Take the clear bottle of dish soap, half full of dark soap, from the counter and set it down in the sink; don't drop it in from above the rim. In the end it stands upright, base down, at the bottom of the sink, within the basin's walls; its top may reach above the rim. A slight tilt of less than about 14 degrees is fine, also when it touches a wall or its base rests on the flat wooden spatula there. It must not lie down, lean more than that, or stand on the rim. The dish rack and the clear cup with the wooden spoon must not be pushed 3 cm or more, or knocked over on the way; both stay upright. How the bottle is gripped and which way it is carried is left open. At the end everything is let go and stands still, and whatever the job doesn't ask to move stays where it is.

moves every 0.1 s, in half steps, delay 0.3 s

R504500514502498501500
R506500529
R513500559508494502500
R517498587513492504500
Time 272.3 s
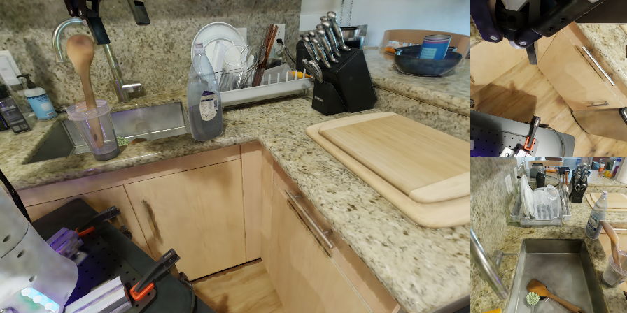C533 R458510345520596481411526538089e372456264

R514496584513492504500
R515494593515492507500
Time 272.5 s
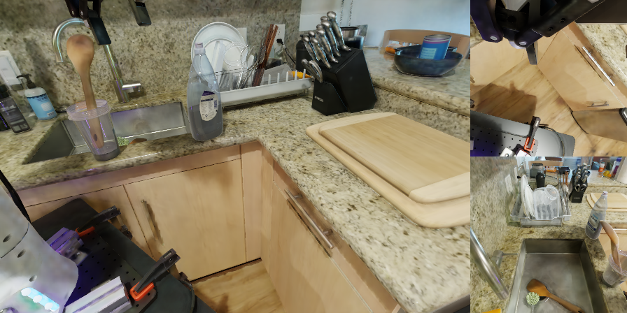C533 R459510347520596482411526537089e373455264

R518492598518490508500
R521492607523488507500
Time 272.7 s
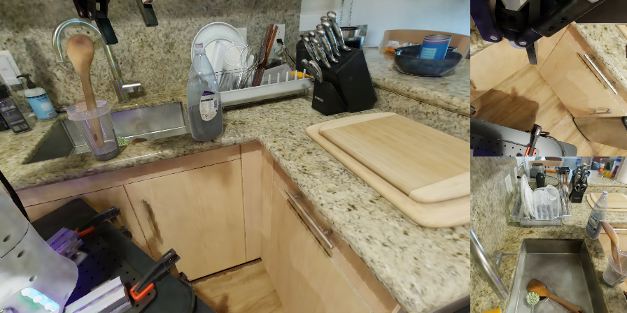C533 R460511352520597486410524536089e374453266

R522492612524486510500
R522492612526482510500
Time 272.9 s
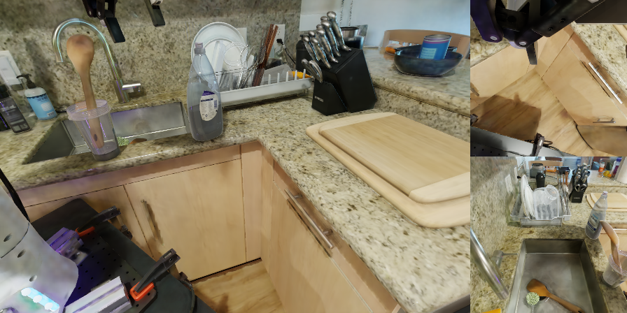C533 R461511358520597489409523535089e377451268

R522492612526482510500
R524492612526482510500
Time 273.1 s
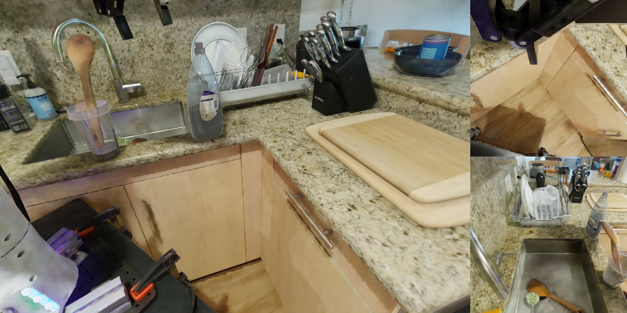C533 R462511366519598495408520534089e380449271

R524492612526482510500
R524492612526480510500
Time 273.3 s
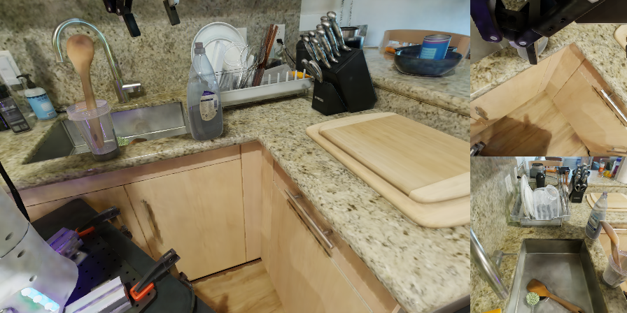C533 R464511373517598502406516531089e383447273

R524492612527482508500
R524492612525482508500
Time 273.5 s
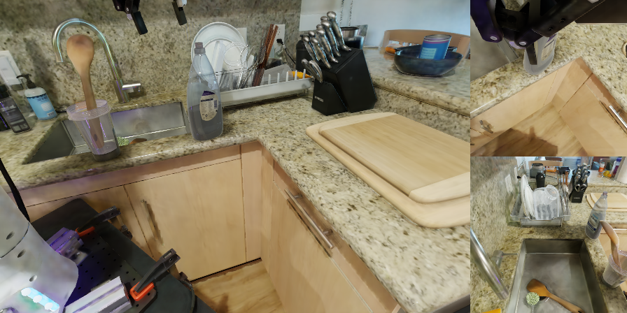C533 R465511381515598509405512529089e387445275

R523492608525484508500
R518492583517486507500
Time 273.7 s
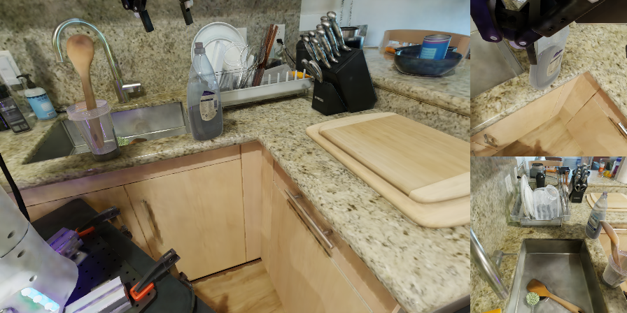C533 R467511388513598516404509525089e390443278

R517492572515488505500
R517490566513490504500
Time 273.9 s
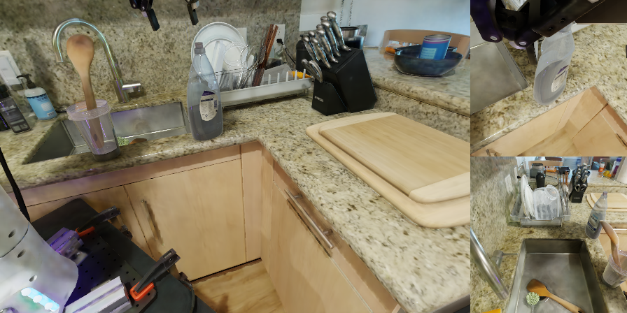C533 R468511395511597522403506522089e393442281

R516488564513492504500
R513488559511492504500
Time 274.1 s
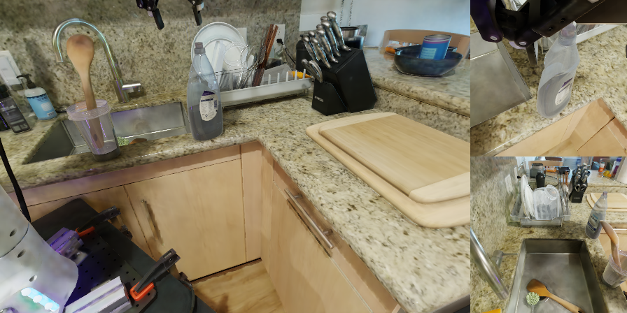C533 R469511400509596525402504520089e396441284

R513490552510492503500
R510490543508494502500
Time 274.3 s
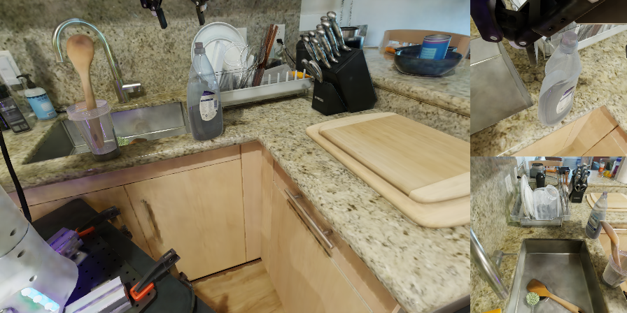C533 R470511404508596528402503519089e397440286

R510490537508494502500
R508490534508494502500
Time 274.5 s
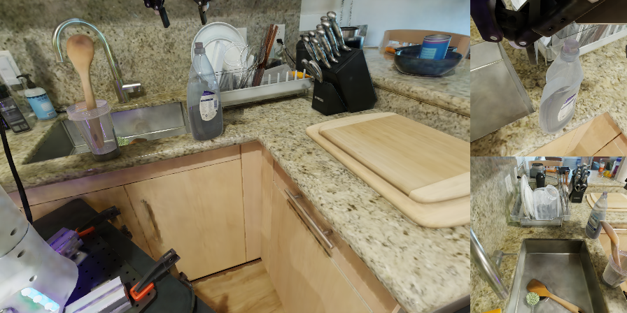C533 R470511407507595530402502518089e399440288

R508490534508494502500
R508490534508496502500
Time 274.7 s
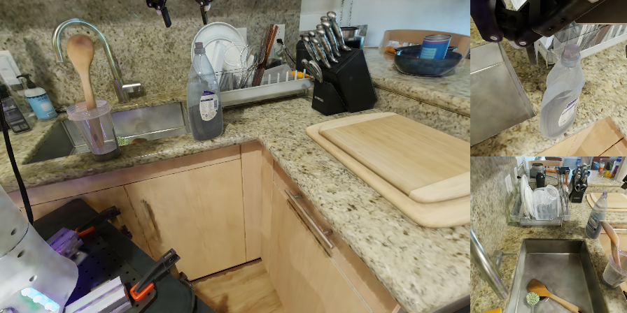C533 R471511409507595530401501517089e400439290

R508490534506496500500
R508492528506496500500
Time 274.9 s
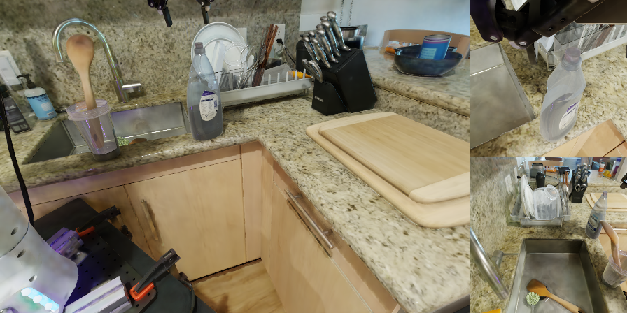C533 R471511410506595531401501517089e400439290

R505492523506496502500
R505492518506496502500
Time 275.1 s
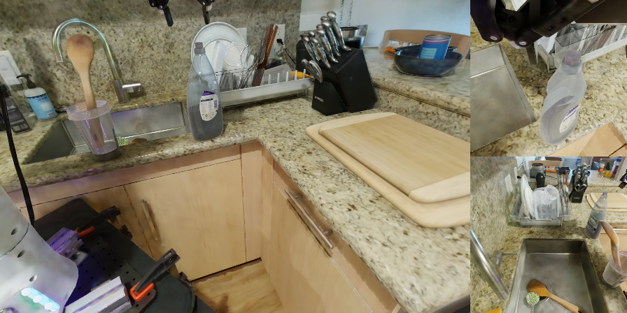C533 R471511412506595532401501516089e401439291

R503490516504496501500
R504490514
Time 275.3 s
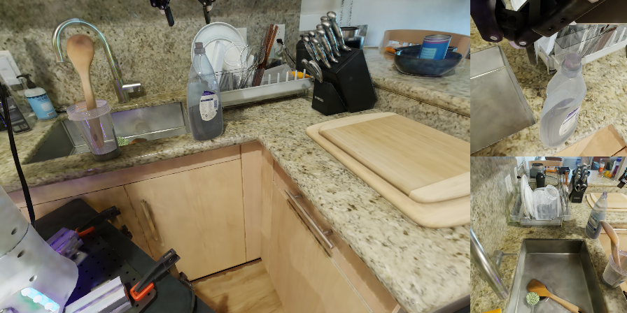C533 R472511412506595532401501516089e401439292

R504490514
R503492511
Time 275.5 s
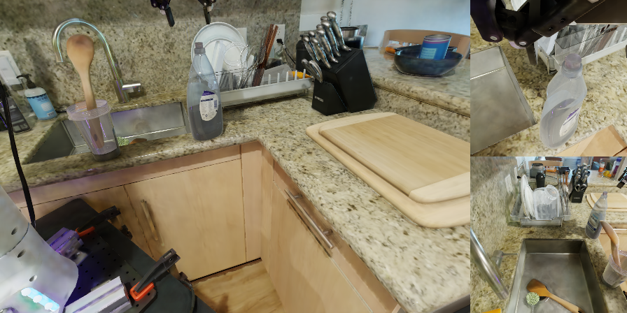C533 R472511413506595532401501516089e401439292

R502496507
R501498504
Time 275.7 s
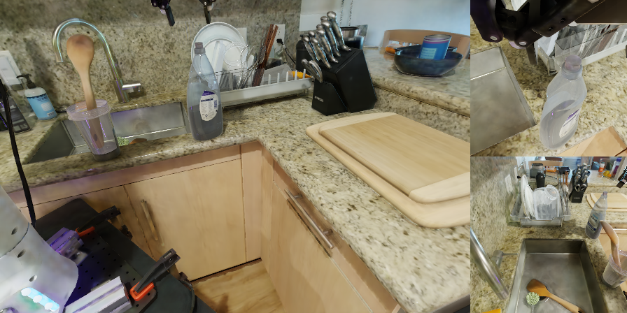C533 R472510413506594532401501515089e402439292

hold
hold
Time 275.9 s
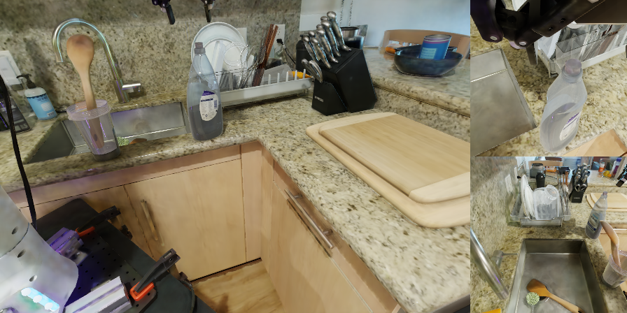C533 R472510414505594533401500515089e402439293

hold
hold
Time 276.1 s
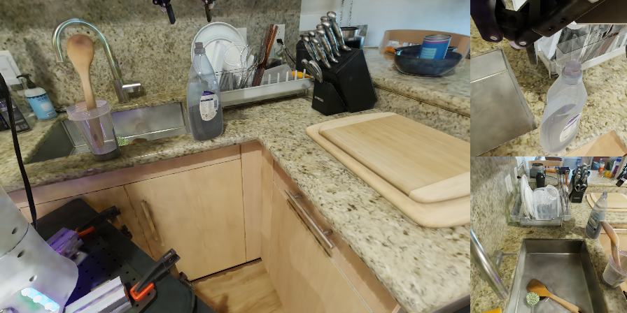C533 R472510414505594533401500514089e402439293

R503514505
R502528513
R504550522500500500494
R504562526500500500494
R503566524
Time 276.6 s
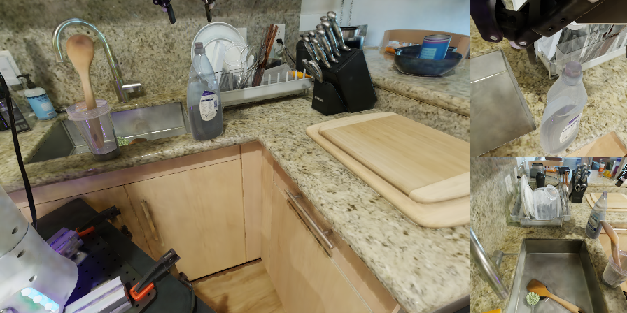C533 R473511416505594534401500515088e403439294

R502552515
R499542510
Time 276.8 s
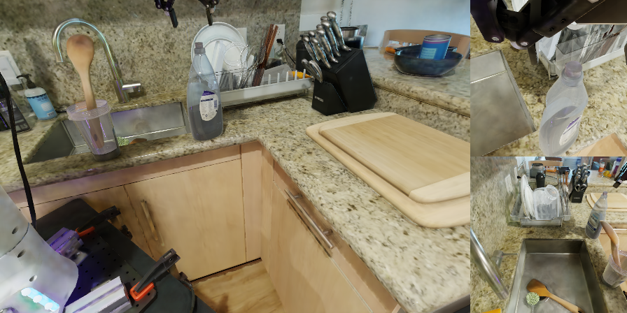C533 R473514418505594534401500515083e404438296

R498532508
R496530505
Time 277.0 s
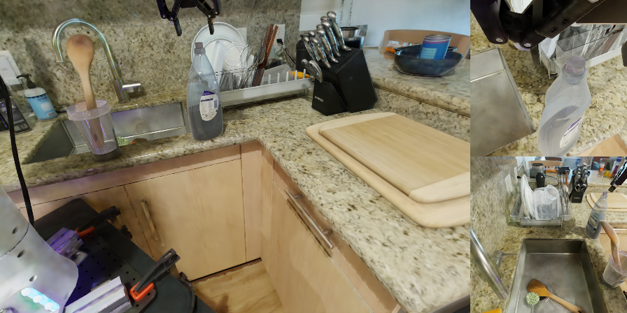C533 R473518420505594533401500515083e405438299

R497528503
R497526503
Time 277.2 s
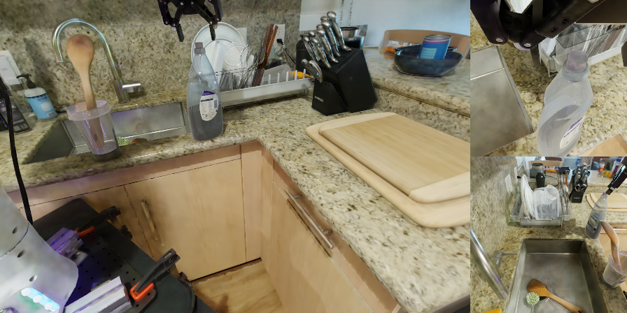C533 R474521421505594533401500515083e406438301

R497524501502500501493
R496524501502500501493
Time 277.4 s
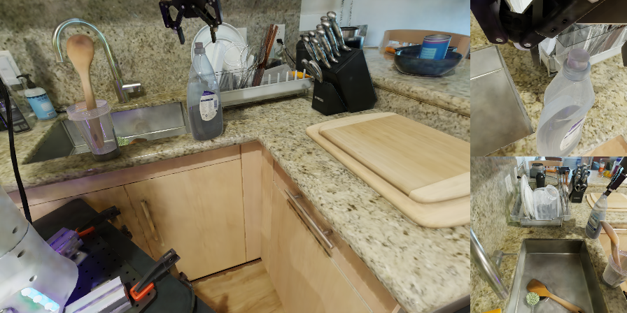C533 R474522422505594533401500515083e406438302

R496524501500500500495
R494520498
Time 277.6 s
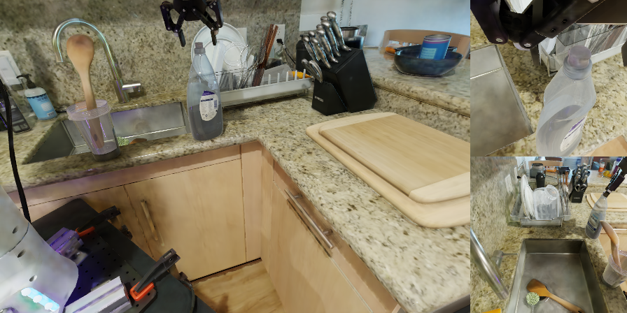C533 R474524423505594534401500515078e406438303

R494514498500500500460
R495510496500500500460
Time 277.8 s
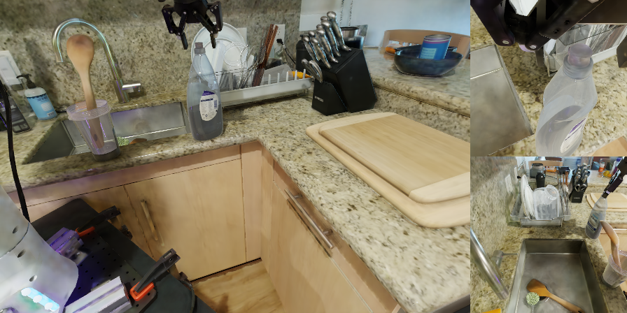C533 R474525423505594534401500515076e407438304

R495506494500500500460
R495506494500500500460
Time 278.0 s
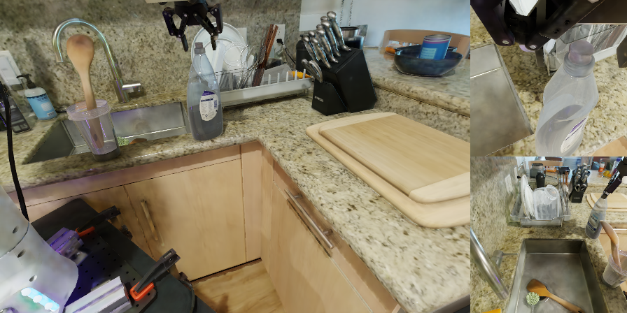C533 R474526424505594533401500515072e407438304

R495504494502500501460
R494504494502500501460
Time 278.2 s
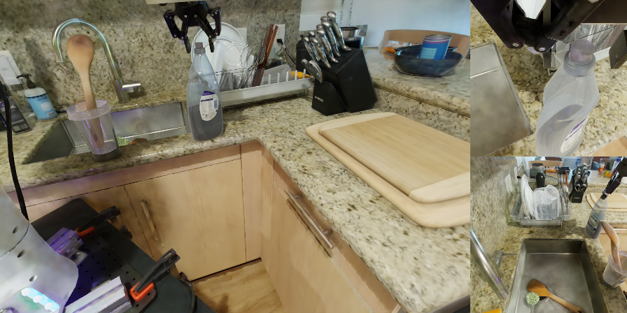C533 R474526424505594533401500515054e407438304

R495504494500500500465
R496504492500500500469
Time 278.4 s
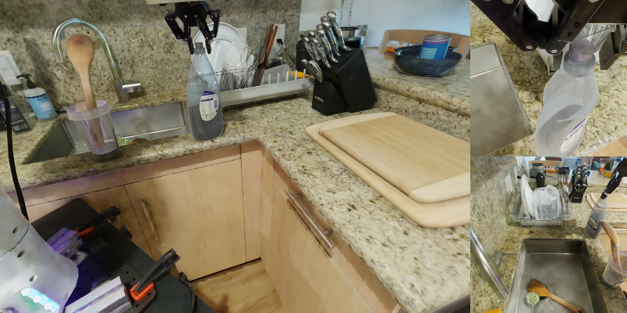C533 R474526424505594533401500515036e407438304

R496504492500500500470
R496504492500500500470
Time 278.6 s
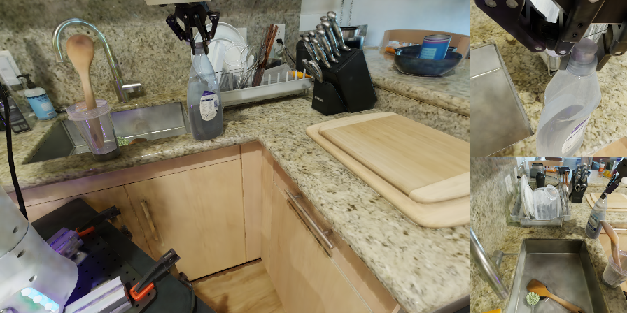C533 R474526424505594534401500515031e407438304

R498504493
R498504493
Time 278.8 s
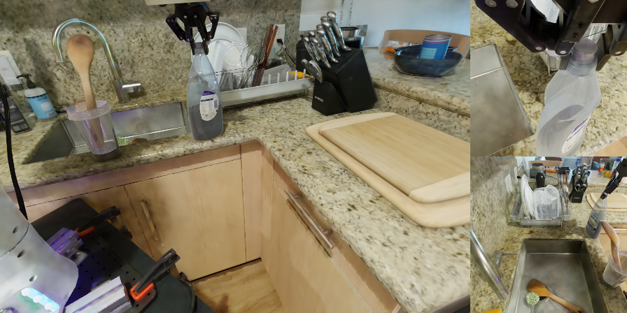C533 R474526424505594534401500515031e407438304

R497504495
R499504496
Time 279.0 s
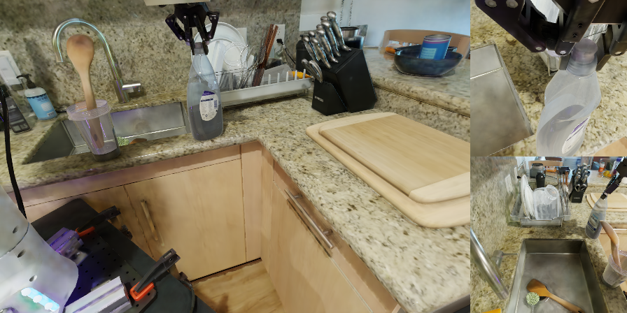C533 R474526423505594534401500515031e407438304

R499504496
R499504497
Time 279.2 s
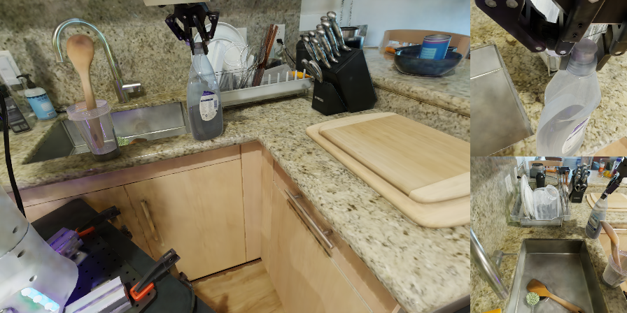C533 R474526423505594535401500515031e407438303

R499504497
R499504497
R499504497
R499504497
R499504497
R499504497
R499504497
R499504497
R499504497
R499504497
R499504497
R499494497
R499482497
R493464496
R491444495
R492434498
R495424503
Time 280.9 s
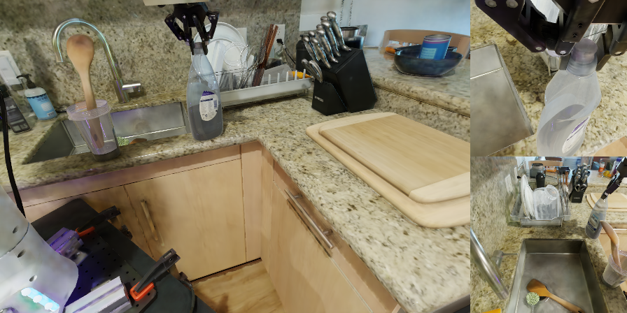C533 R473526423505594534401500515031e406438303

R503426511504502495490
R507432517506502494490
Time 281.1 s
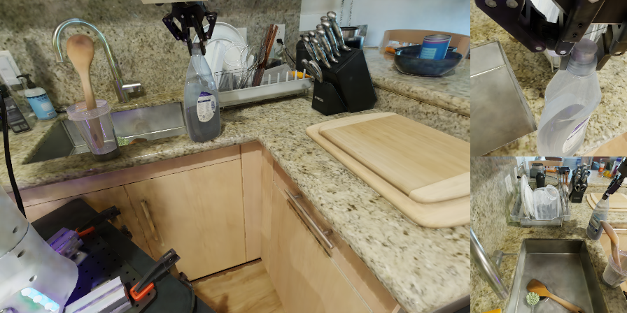C533 R471526421502595532401498514031e406438302

R511440518507504492490
R512446521505504491490
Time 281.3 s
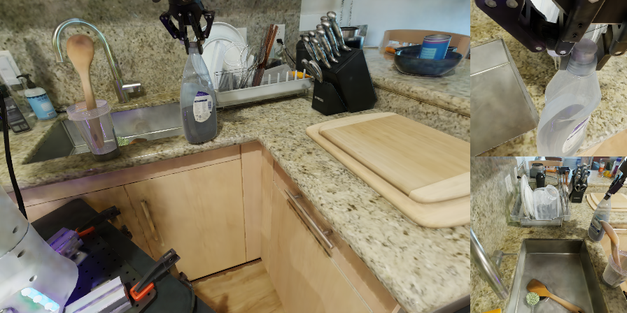C533 R470524420501595532401497513031e406438301

R512446521505504491490
R512446521504504493490
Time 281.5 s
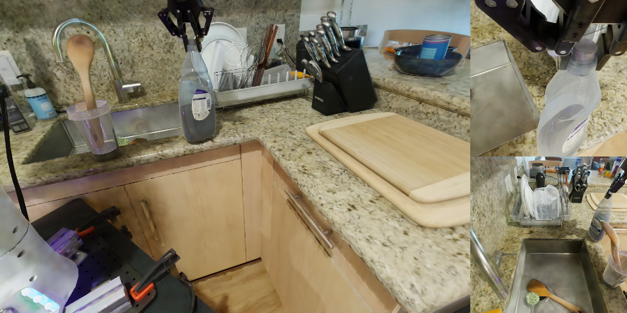C533 R470523420501595532401497513031e405438300

R511452518506504495490
R507466511
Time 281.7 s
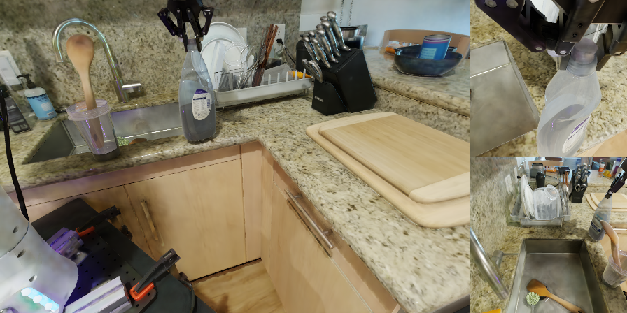C533 R470523420502595532401498513031e405438300

R505484504
hold
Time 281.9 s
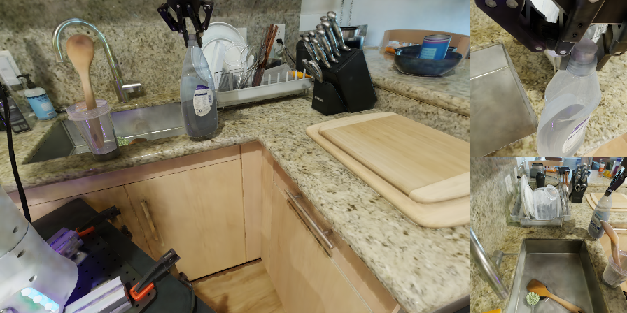C533 R471519422504594533401499514031e405438300

R503506499
R503508499
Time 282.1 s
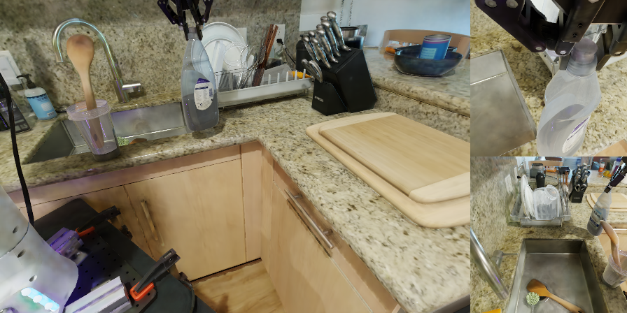C533 R471516422505594534401500514031e405438300

R502506501
R500506500
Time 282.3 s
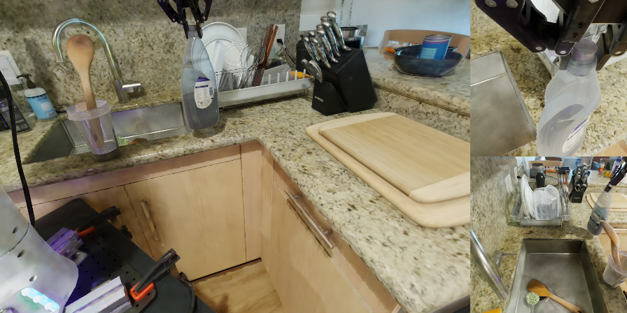C533 R472516422505594534401500515031e405438299

R500506500
R499506502
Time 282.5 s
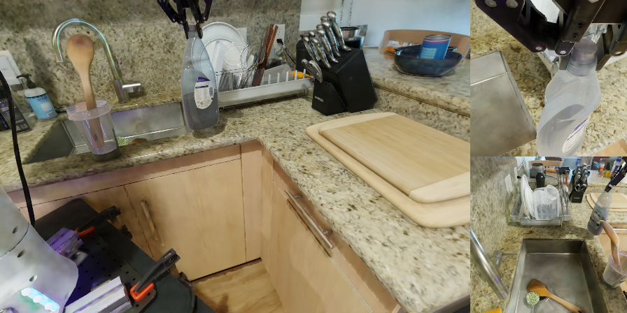C533 R472516422505594534401500515031e405438300

R500506500
hold
hold
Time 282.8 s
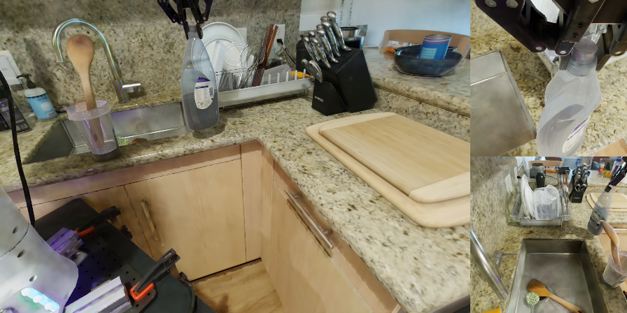C533 R472516422505594534401500515031e405438300

hold
hold
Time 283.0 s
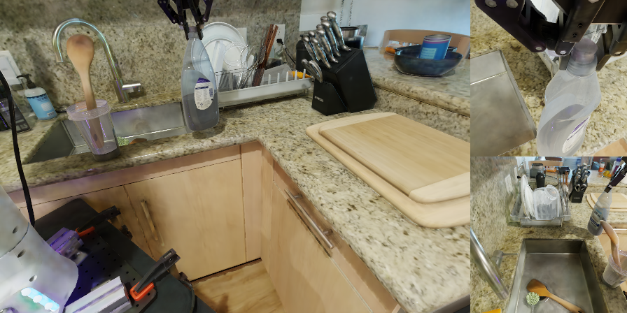C533 R472517422505594534401500515031e405438300

hold
R487498508
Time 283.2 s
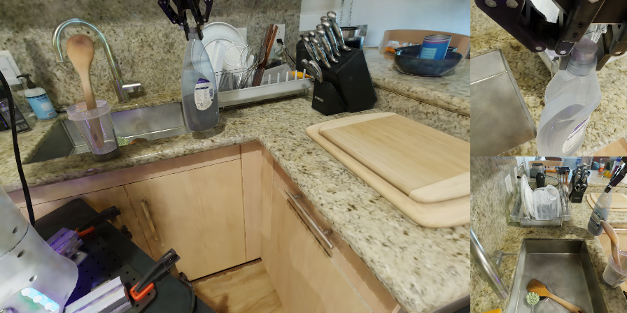C533 R471517422504594533401500514031e405438300

R474498517
R451498531
R432498542501500498490
R437500541
R432500544503492499490
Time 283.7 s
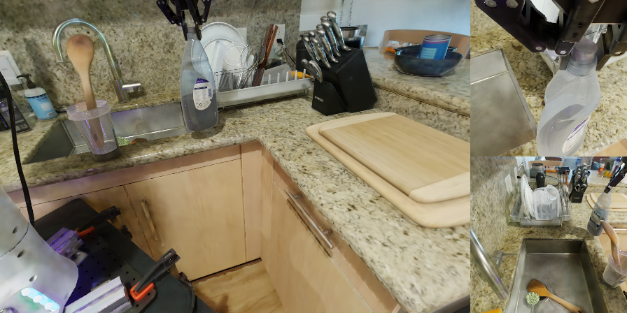C533 R469517424504594533401500514031e404438300

R431500547503484499490
R428500551503480499490
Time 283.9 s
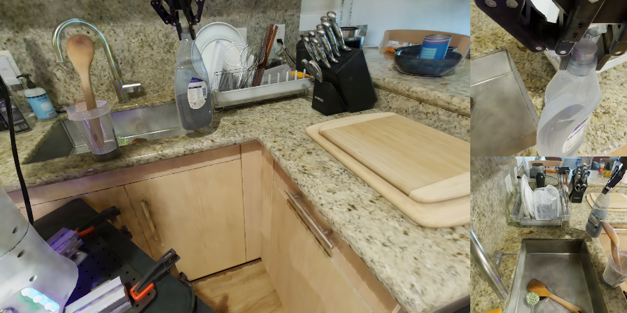C533 R463517427504594533401500513031e404438301

R421500557502474501490
R418500562504468501490
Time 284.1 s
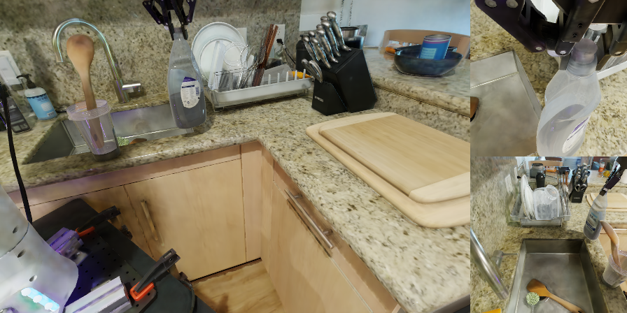C533 R458517429504594533401500510031e403438301

R426496561504468501490
R426504563503464503490
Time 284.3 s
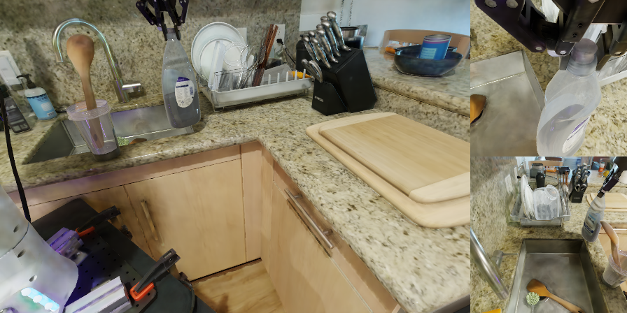C533 R450518433502595532400501503031e403438302

R425512565503460503490
R438512558503466503490
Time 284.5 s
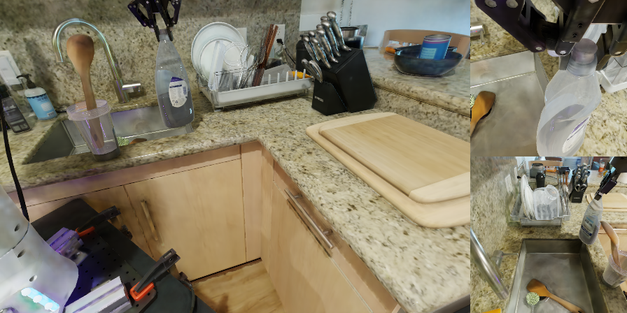C533 R446518435500595532400501497031e403438303

R443530555503464503490
R445544554505462504490
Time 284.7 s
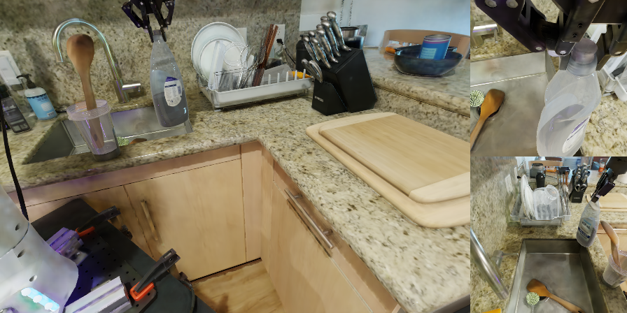C533 R441519438498595532401502489031e404438305

R456542547505468506490
R467556540505466506490
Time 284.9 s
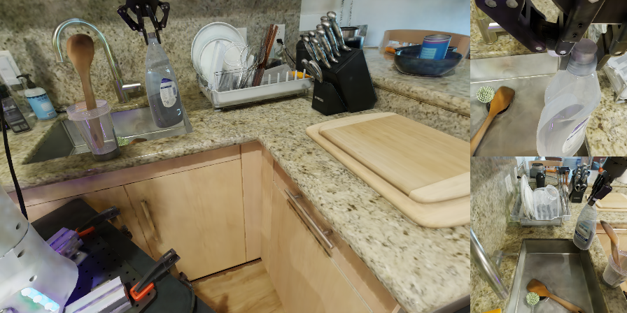C533 R436521441495595531402502480031e404438307

R475568534505464504490
R480564529505466504490
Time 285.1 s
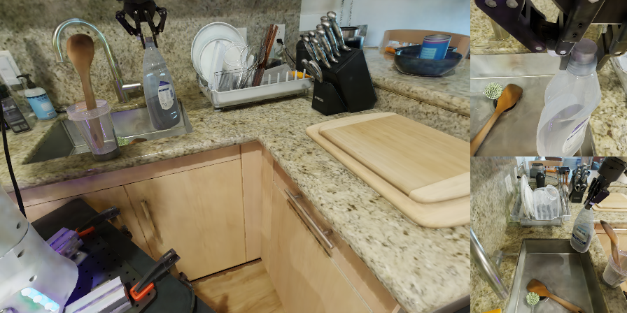C533 R432526443491595531405501470031e405438311

R487576523505468504490
R490584518505470504490
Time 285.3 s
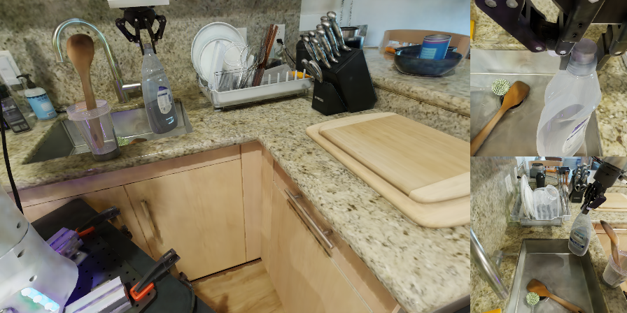C533 R430529444489595530407500464031e405439313

R494588513505470504490
R496592511506474502490
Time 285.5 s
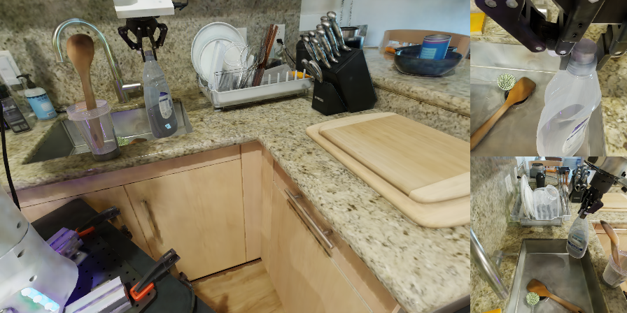C533 R429535446486595529410500457031e406439317

R497588510506480502490
R497580510506486502490
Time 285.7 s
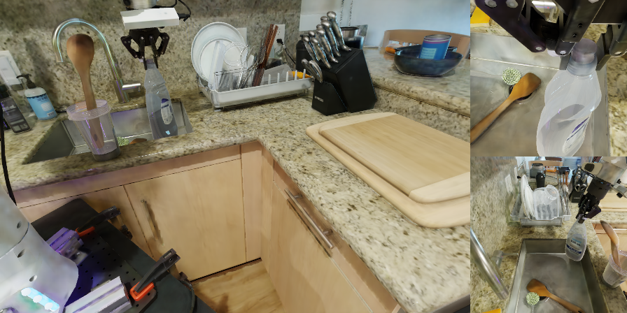C533 R429542446484595527413499450031e407440321

R497562510506490502490
R497548510506494502490
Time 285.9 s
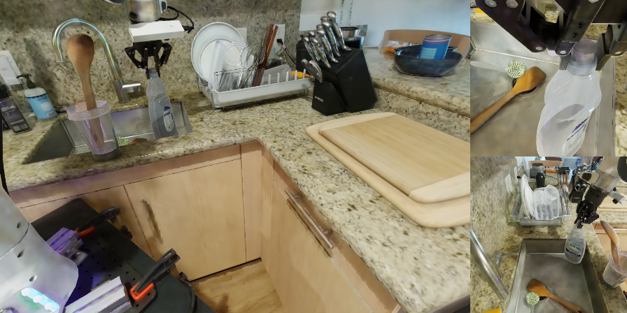C533 R429549446482595527416499445031e408441324

R497538510506496502490
R495530509
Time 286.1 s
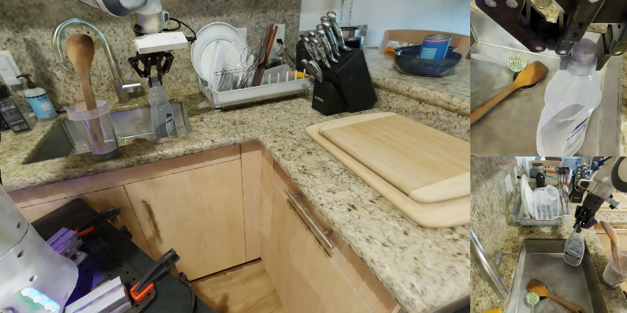C533 R429555446481595526418499443031e408442327

R496526507
R496522507
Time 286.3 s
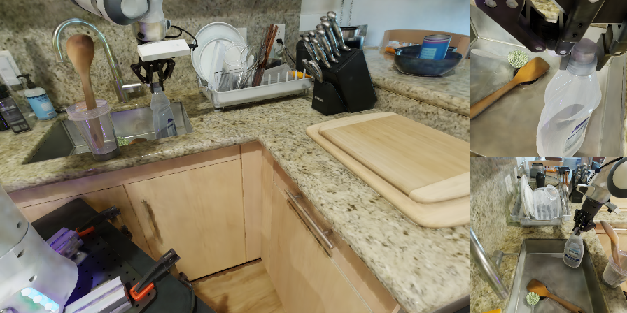C533 R429558446481595526418499442031e409442329

R496518507
R494516506
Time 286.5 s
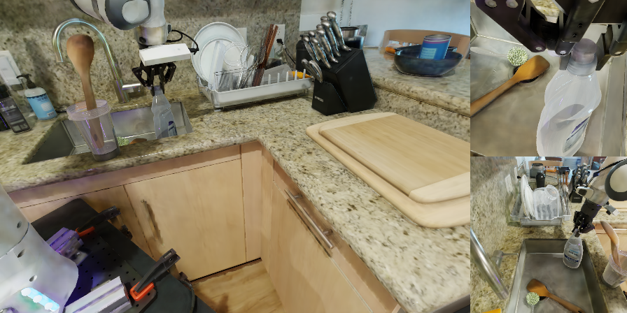C533 R429561446481595526419499442031e409443331

R494516506
R494518506
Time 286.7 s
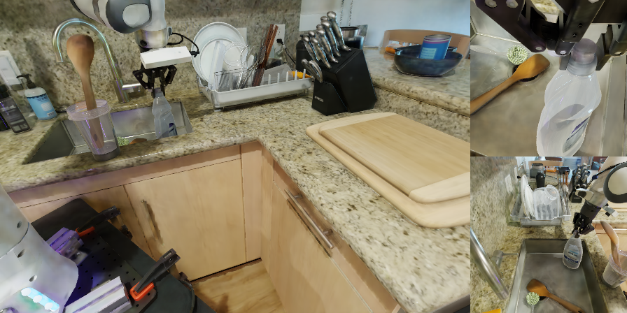C533 R429562446481595526419499442031e409443332

R494514506
R494510506
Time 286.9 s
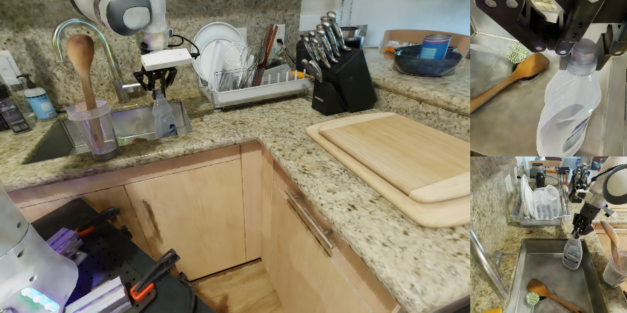C533 R429563447480595526419499442031e409444332

R494504506
R494502506
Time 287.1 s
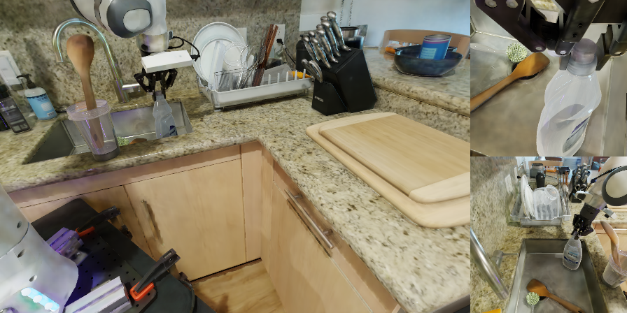C533 R429565447480595526419499442031e410444333

R494502505
R494502505
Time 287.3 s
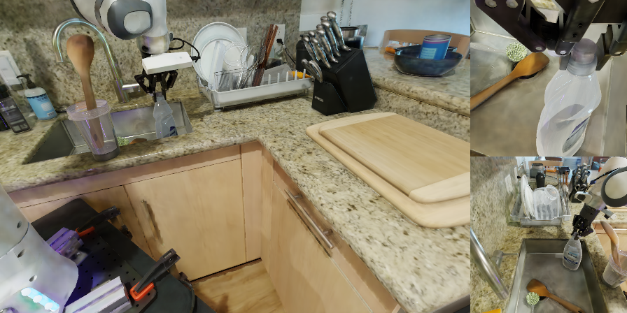C533 R429565447480595526419499442031e410444333

R494502505
hold
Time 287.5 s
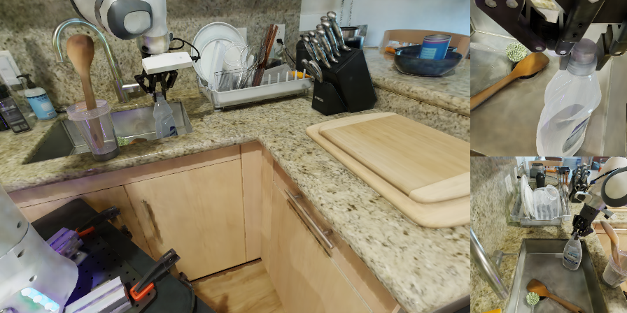C533 R429565447480594526419499442031e410444333

hold
hold
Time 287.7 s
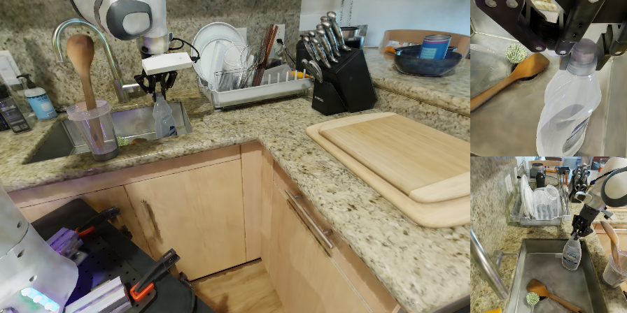C533 R429565447480594528419500442031e409444333

R503502497
R503502497
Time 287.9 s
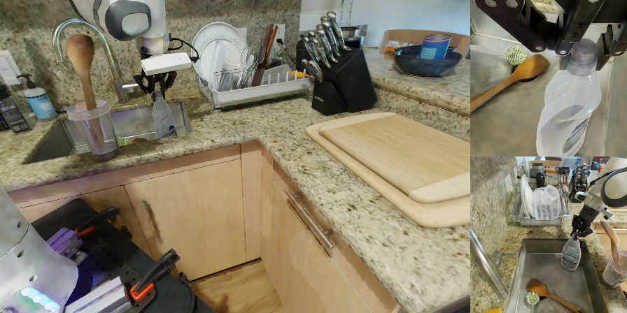C533 R428565448480594528419500442031e409444333

hold
hold
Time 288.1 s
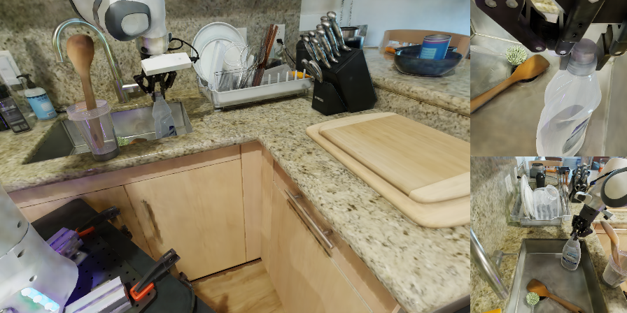C533 R428565448480594528419500442031e409444333

hold
hold
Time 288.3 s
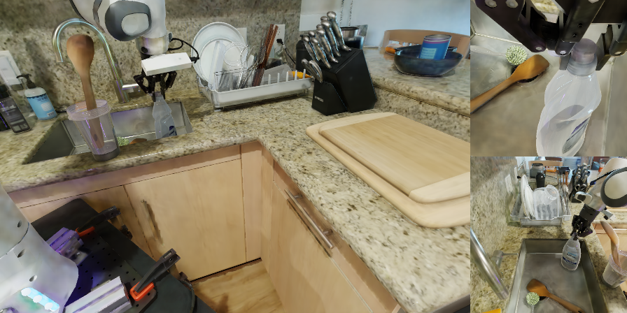C533 R428565448480594528419500442031e409444333

hold
R501502498498500499528
R501502498498500499528
R501502498498500499528
R501502498498500499520
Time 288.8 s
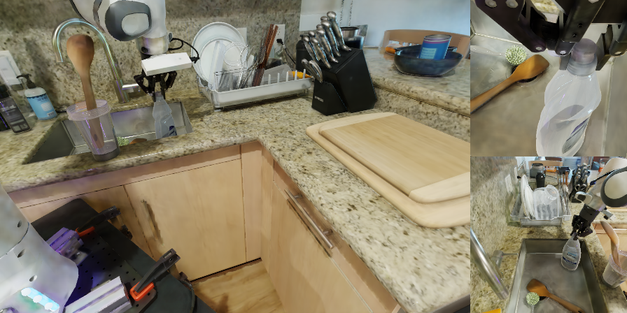C533 R429565448480594528419500442035e409444333

R498500499498500499512
hold
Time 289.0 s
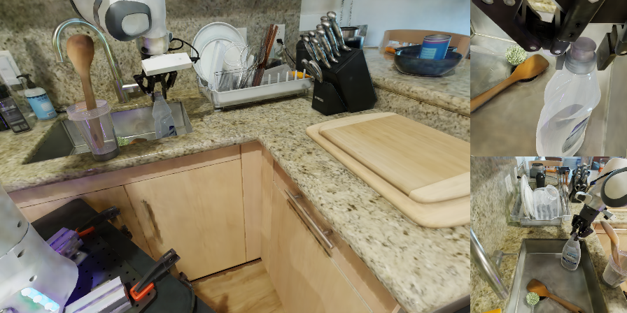C533 R429565447480594528419500442047e409444333

hold
hold
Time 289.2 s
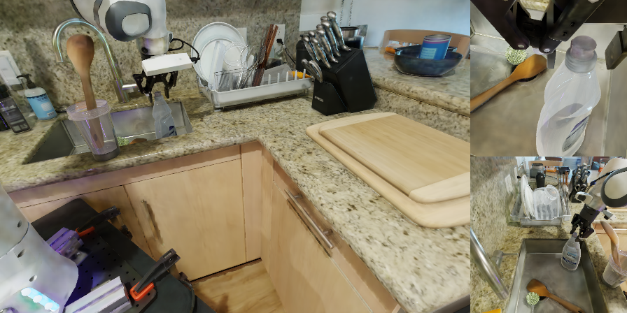C533 R429565447480594528419500442059e409444333

hold
hold
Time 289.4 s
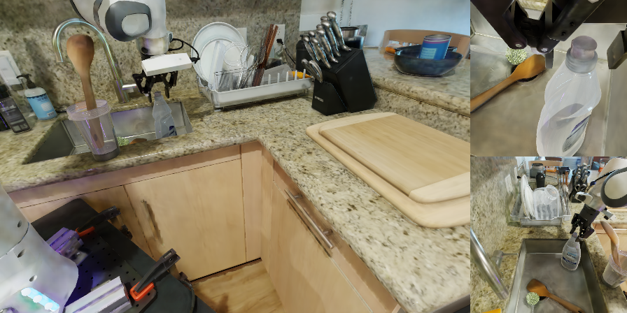C533 R429565447480594528419500442059e409444333

hold
hold
hold
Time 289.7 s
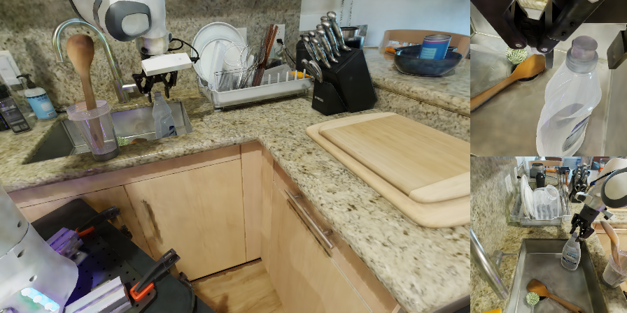C533 R429565447480594528419500441059e409444333

R501488498500502500507
R501476496500500500507
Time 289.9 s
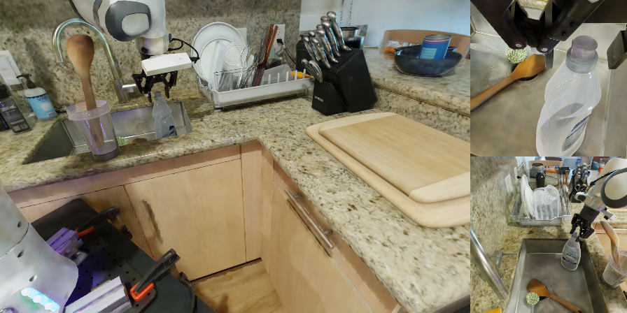C533 R429565447480594528419500442059e409444333

R502450492500500500513
R502426486501500503508
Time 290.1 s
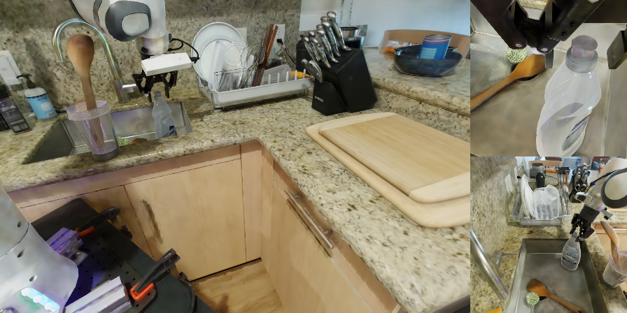C533 R429565447481594527419500442062e409444333

R503406482501500503513
R503398478501500503507
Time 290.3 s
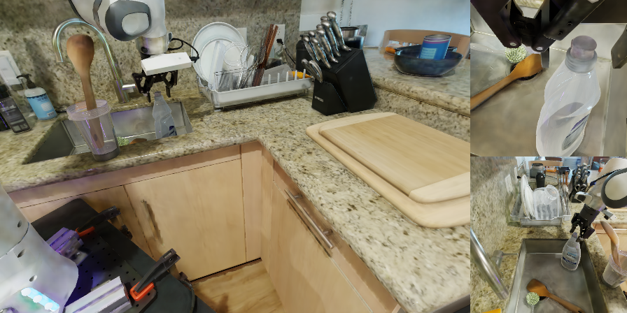C533 R429564447481594527419501442069e409444332

R503412478499500502512
R502430480499500502507
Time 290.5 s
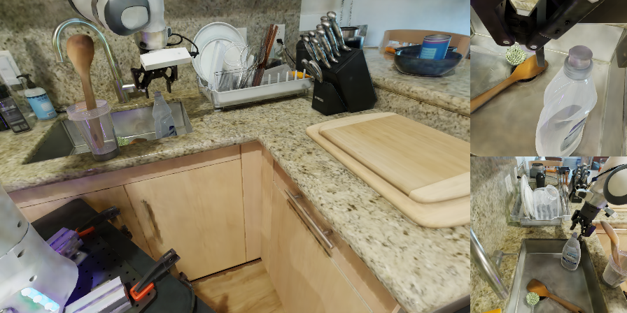C533 R429559447481594528419501442077e409442329

R503458484499500502505
R504478489
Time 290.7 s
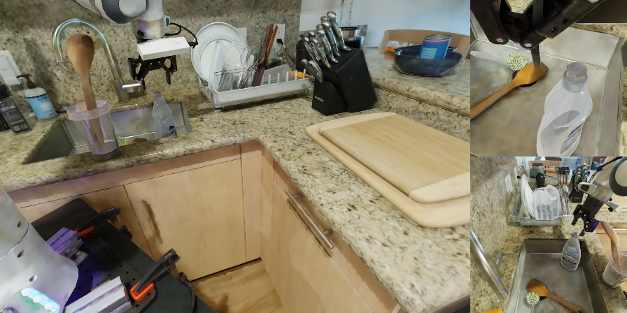C533 R429552446481594528419501442084e408441325

R502492492
R502496492
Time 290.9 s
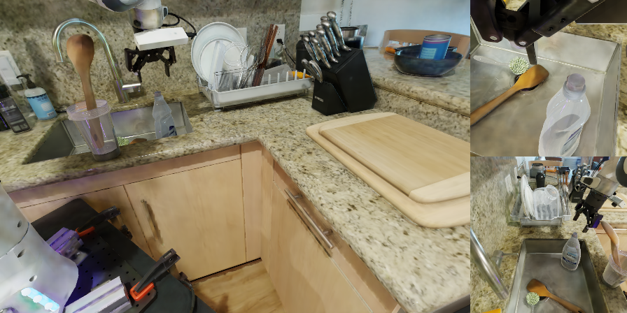C533 R429547445481594529418501442089e408440322

R502496492
R502496494
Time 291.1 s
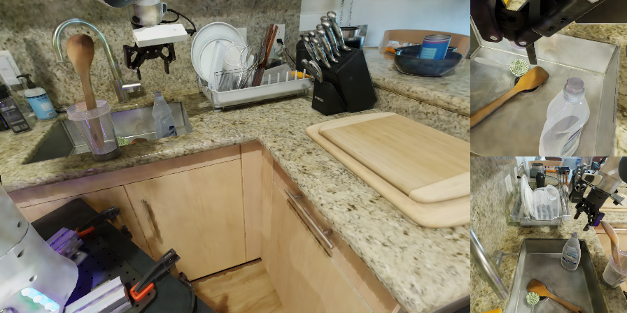C533 R430547445481594529418501442089e408440322

R501494496
R498494499
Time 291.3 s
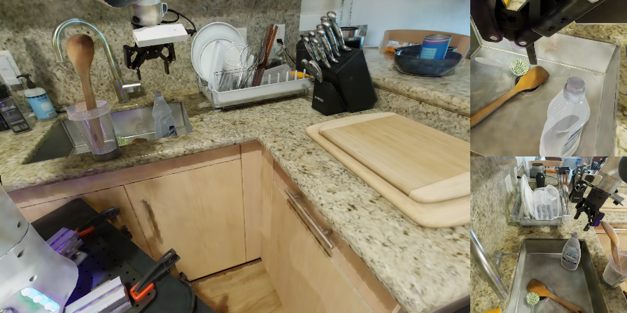C533 R430547444481594528418500442089e408440321

R497494501
R497496501
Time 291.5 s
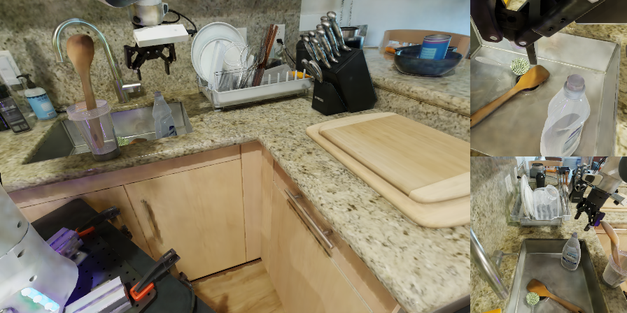C533 R430547444480594528418500443089e408440321

hold
hold
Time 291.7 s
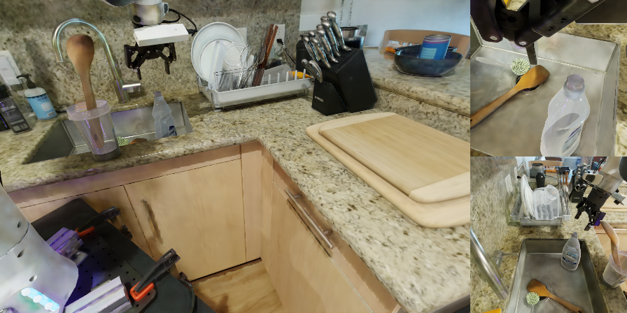C533 R430546444480594528418500442089e408440321

hold
hold
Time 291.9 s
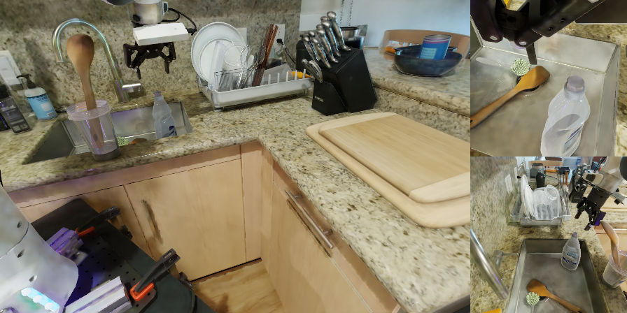C533 R430546444480594528418500442089e408440321

hold
hold
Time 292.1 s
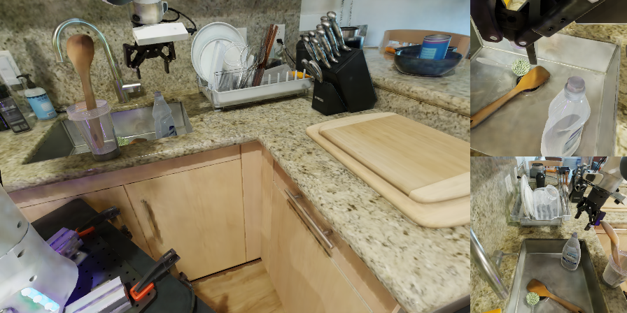C533 R430546444480594528418500442089e408440321

hold
hold
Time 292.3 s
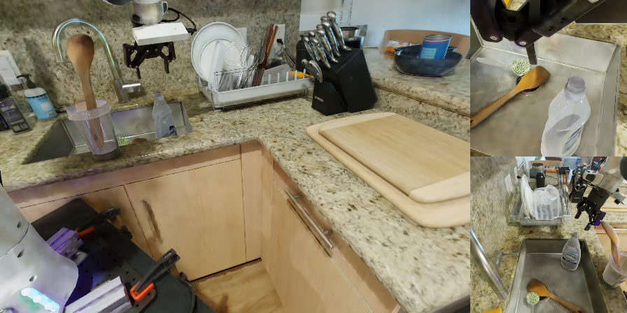C533 R430546444480594528418500442089e408440321

hold
hold
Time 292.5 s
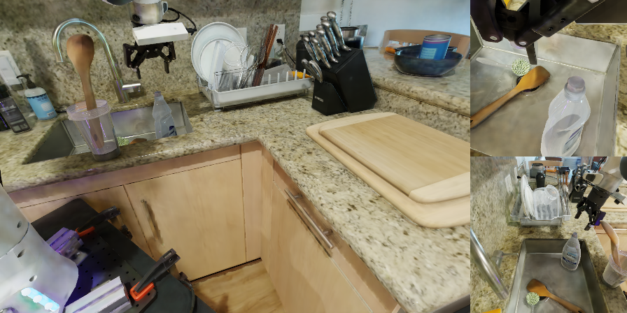C533 R430546444480594528418500442089e408440321

hold
hold
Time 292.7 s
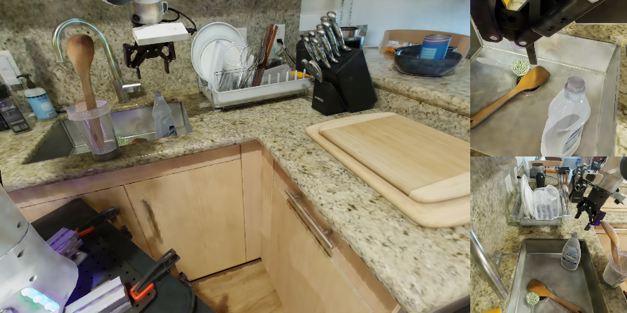C533 R430546444480594528418500442089e408440321

hold
hold
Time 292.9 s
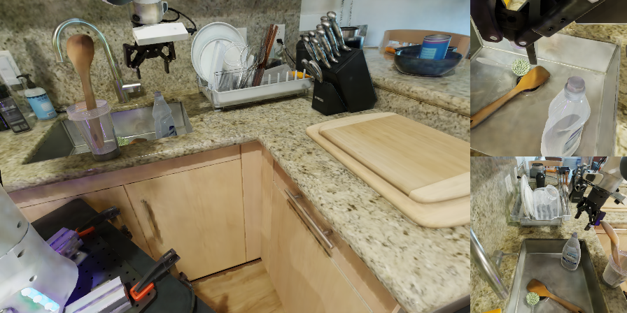C533 R430546444480594528418500442089e408440321

hold
hold
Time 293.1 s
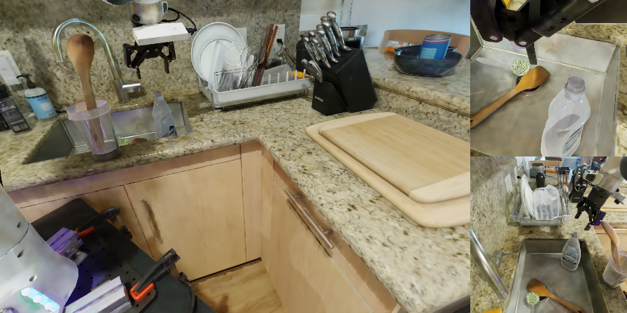C533 R430546444480594528418500442089e408440321

done
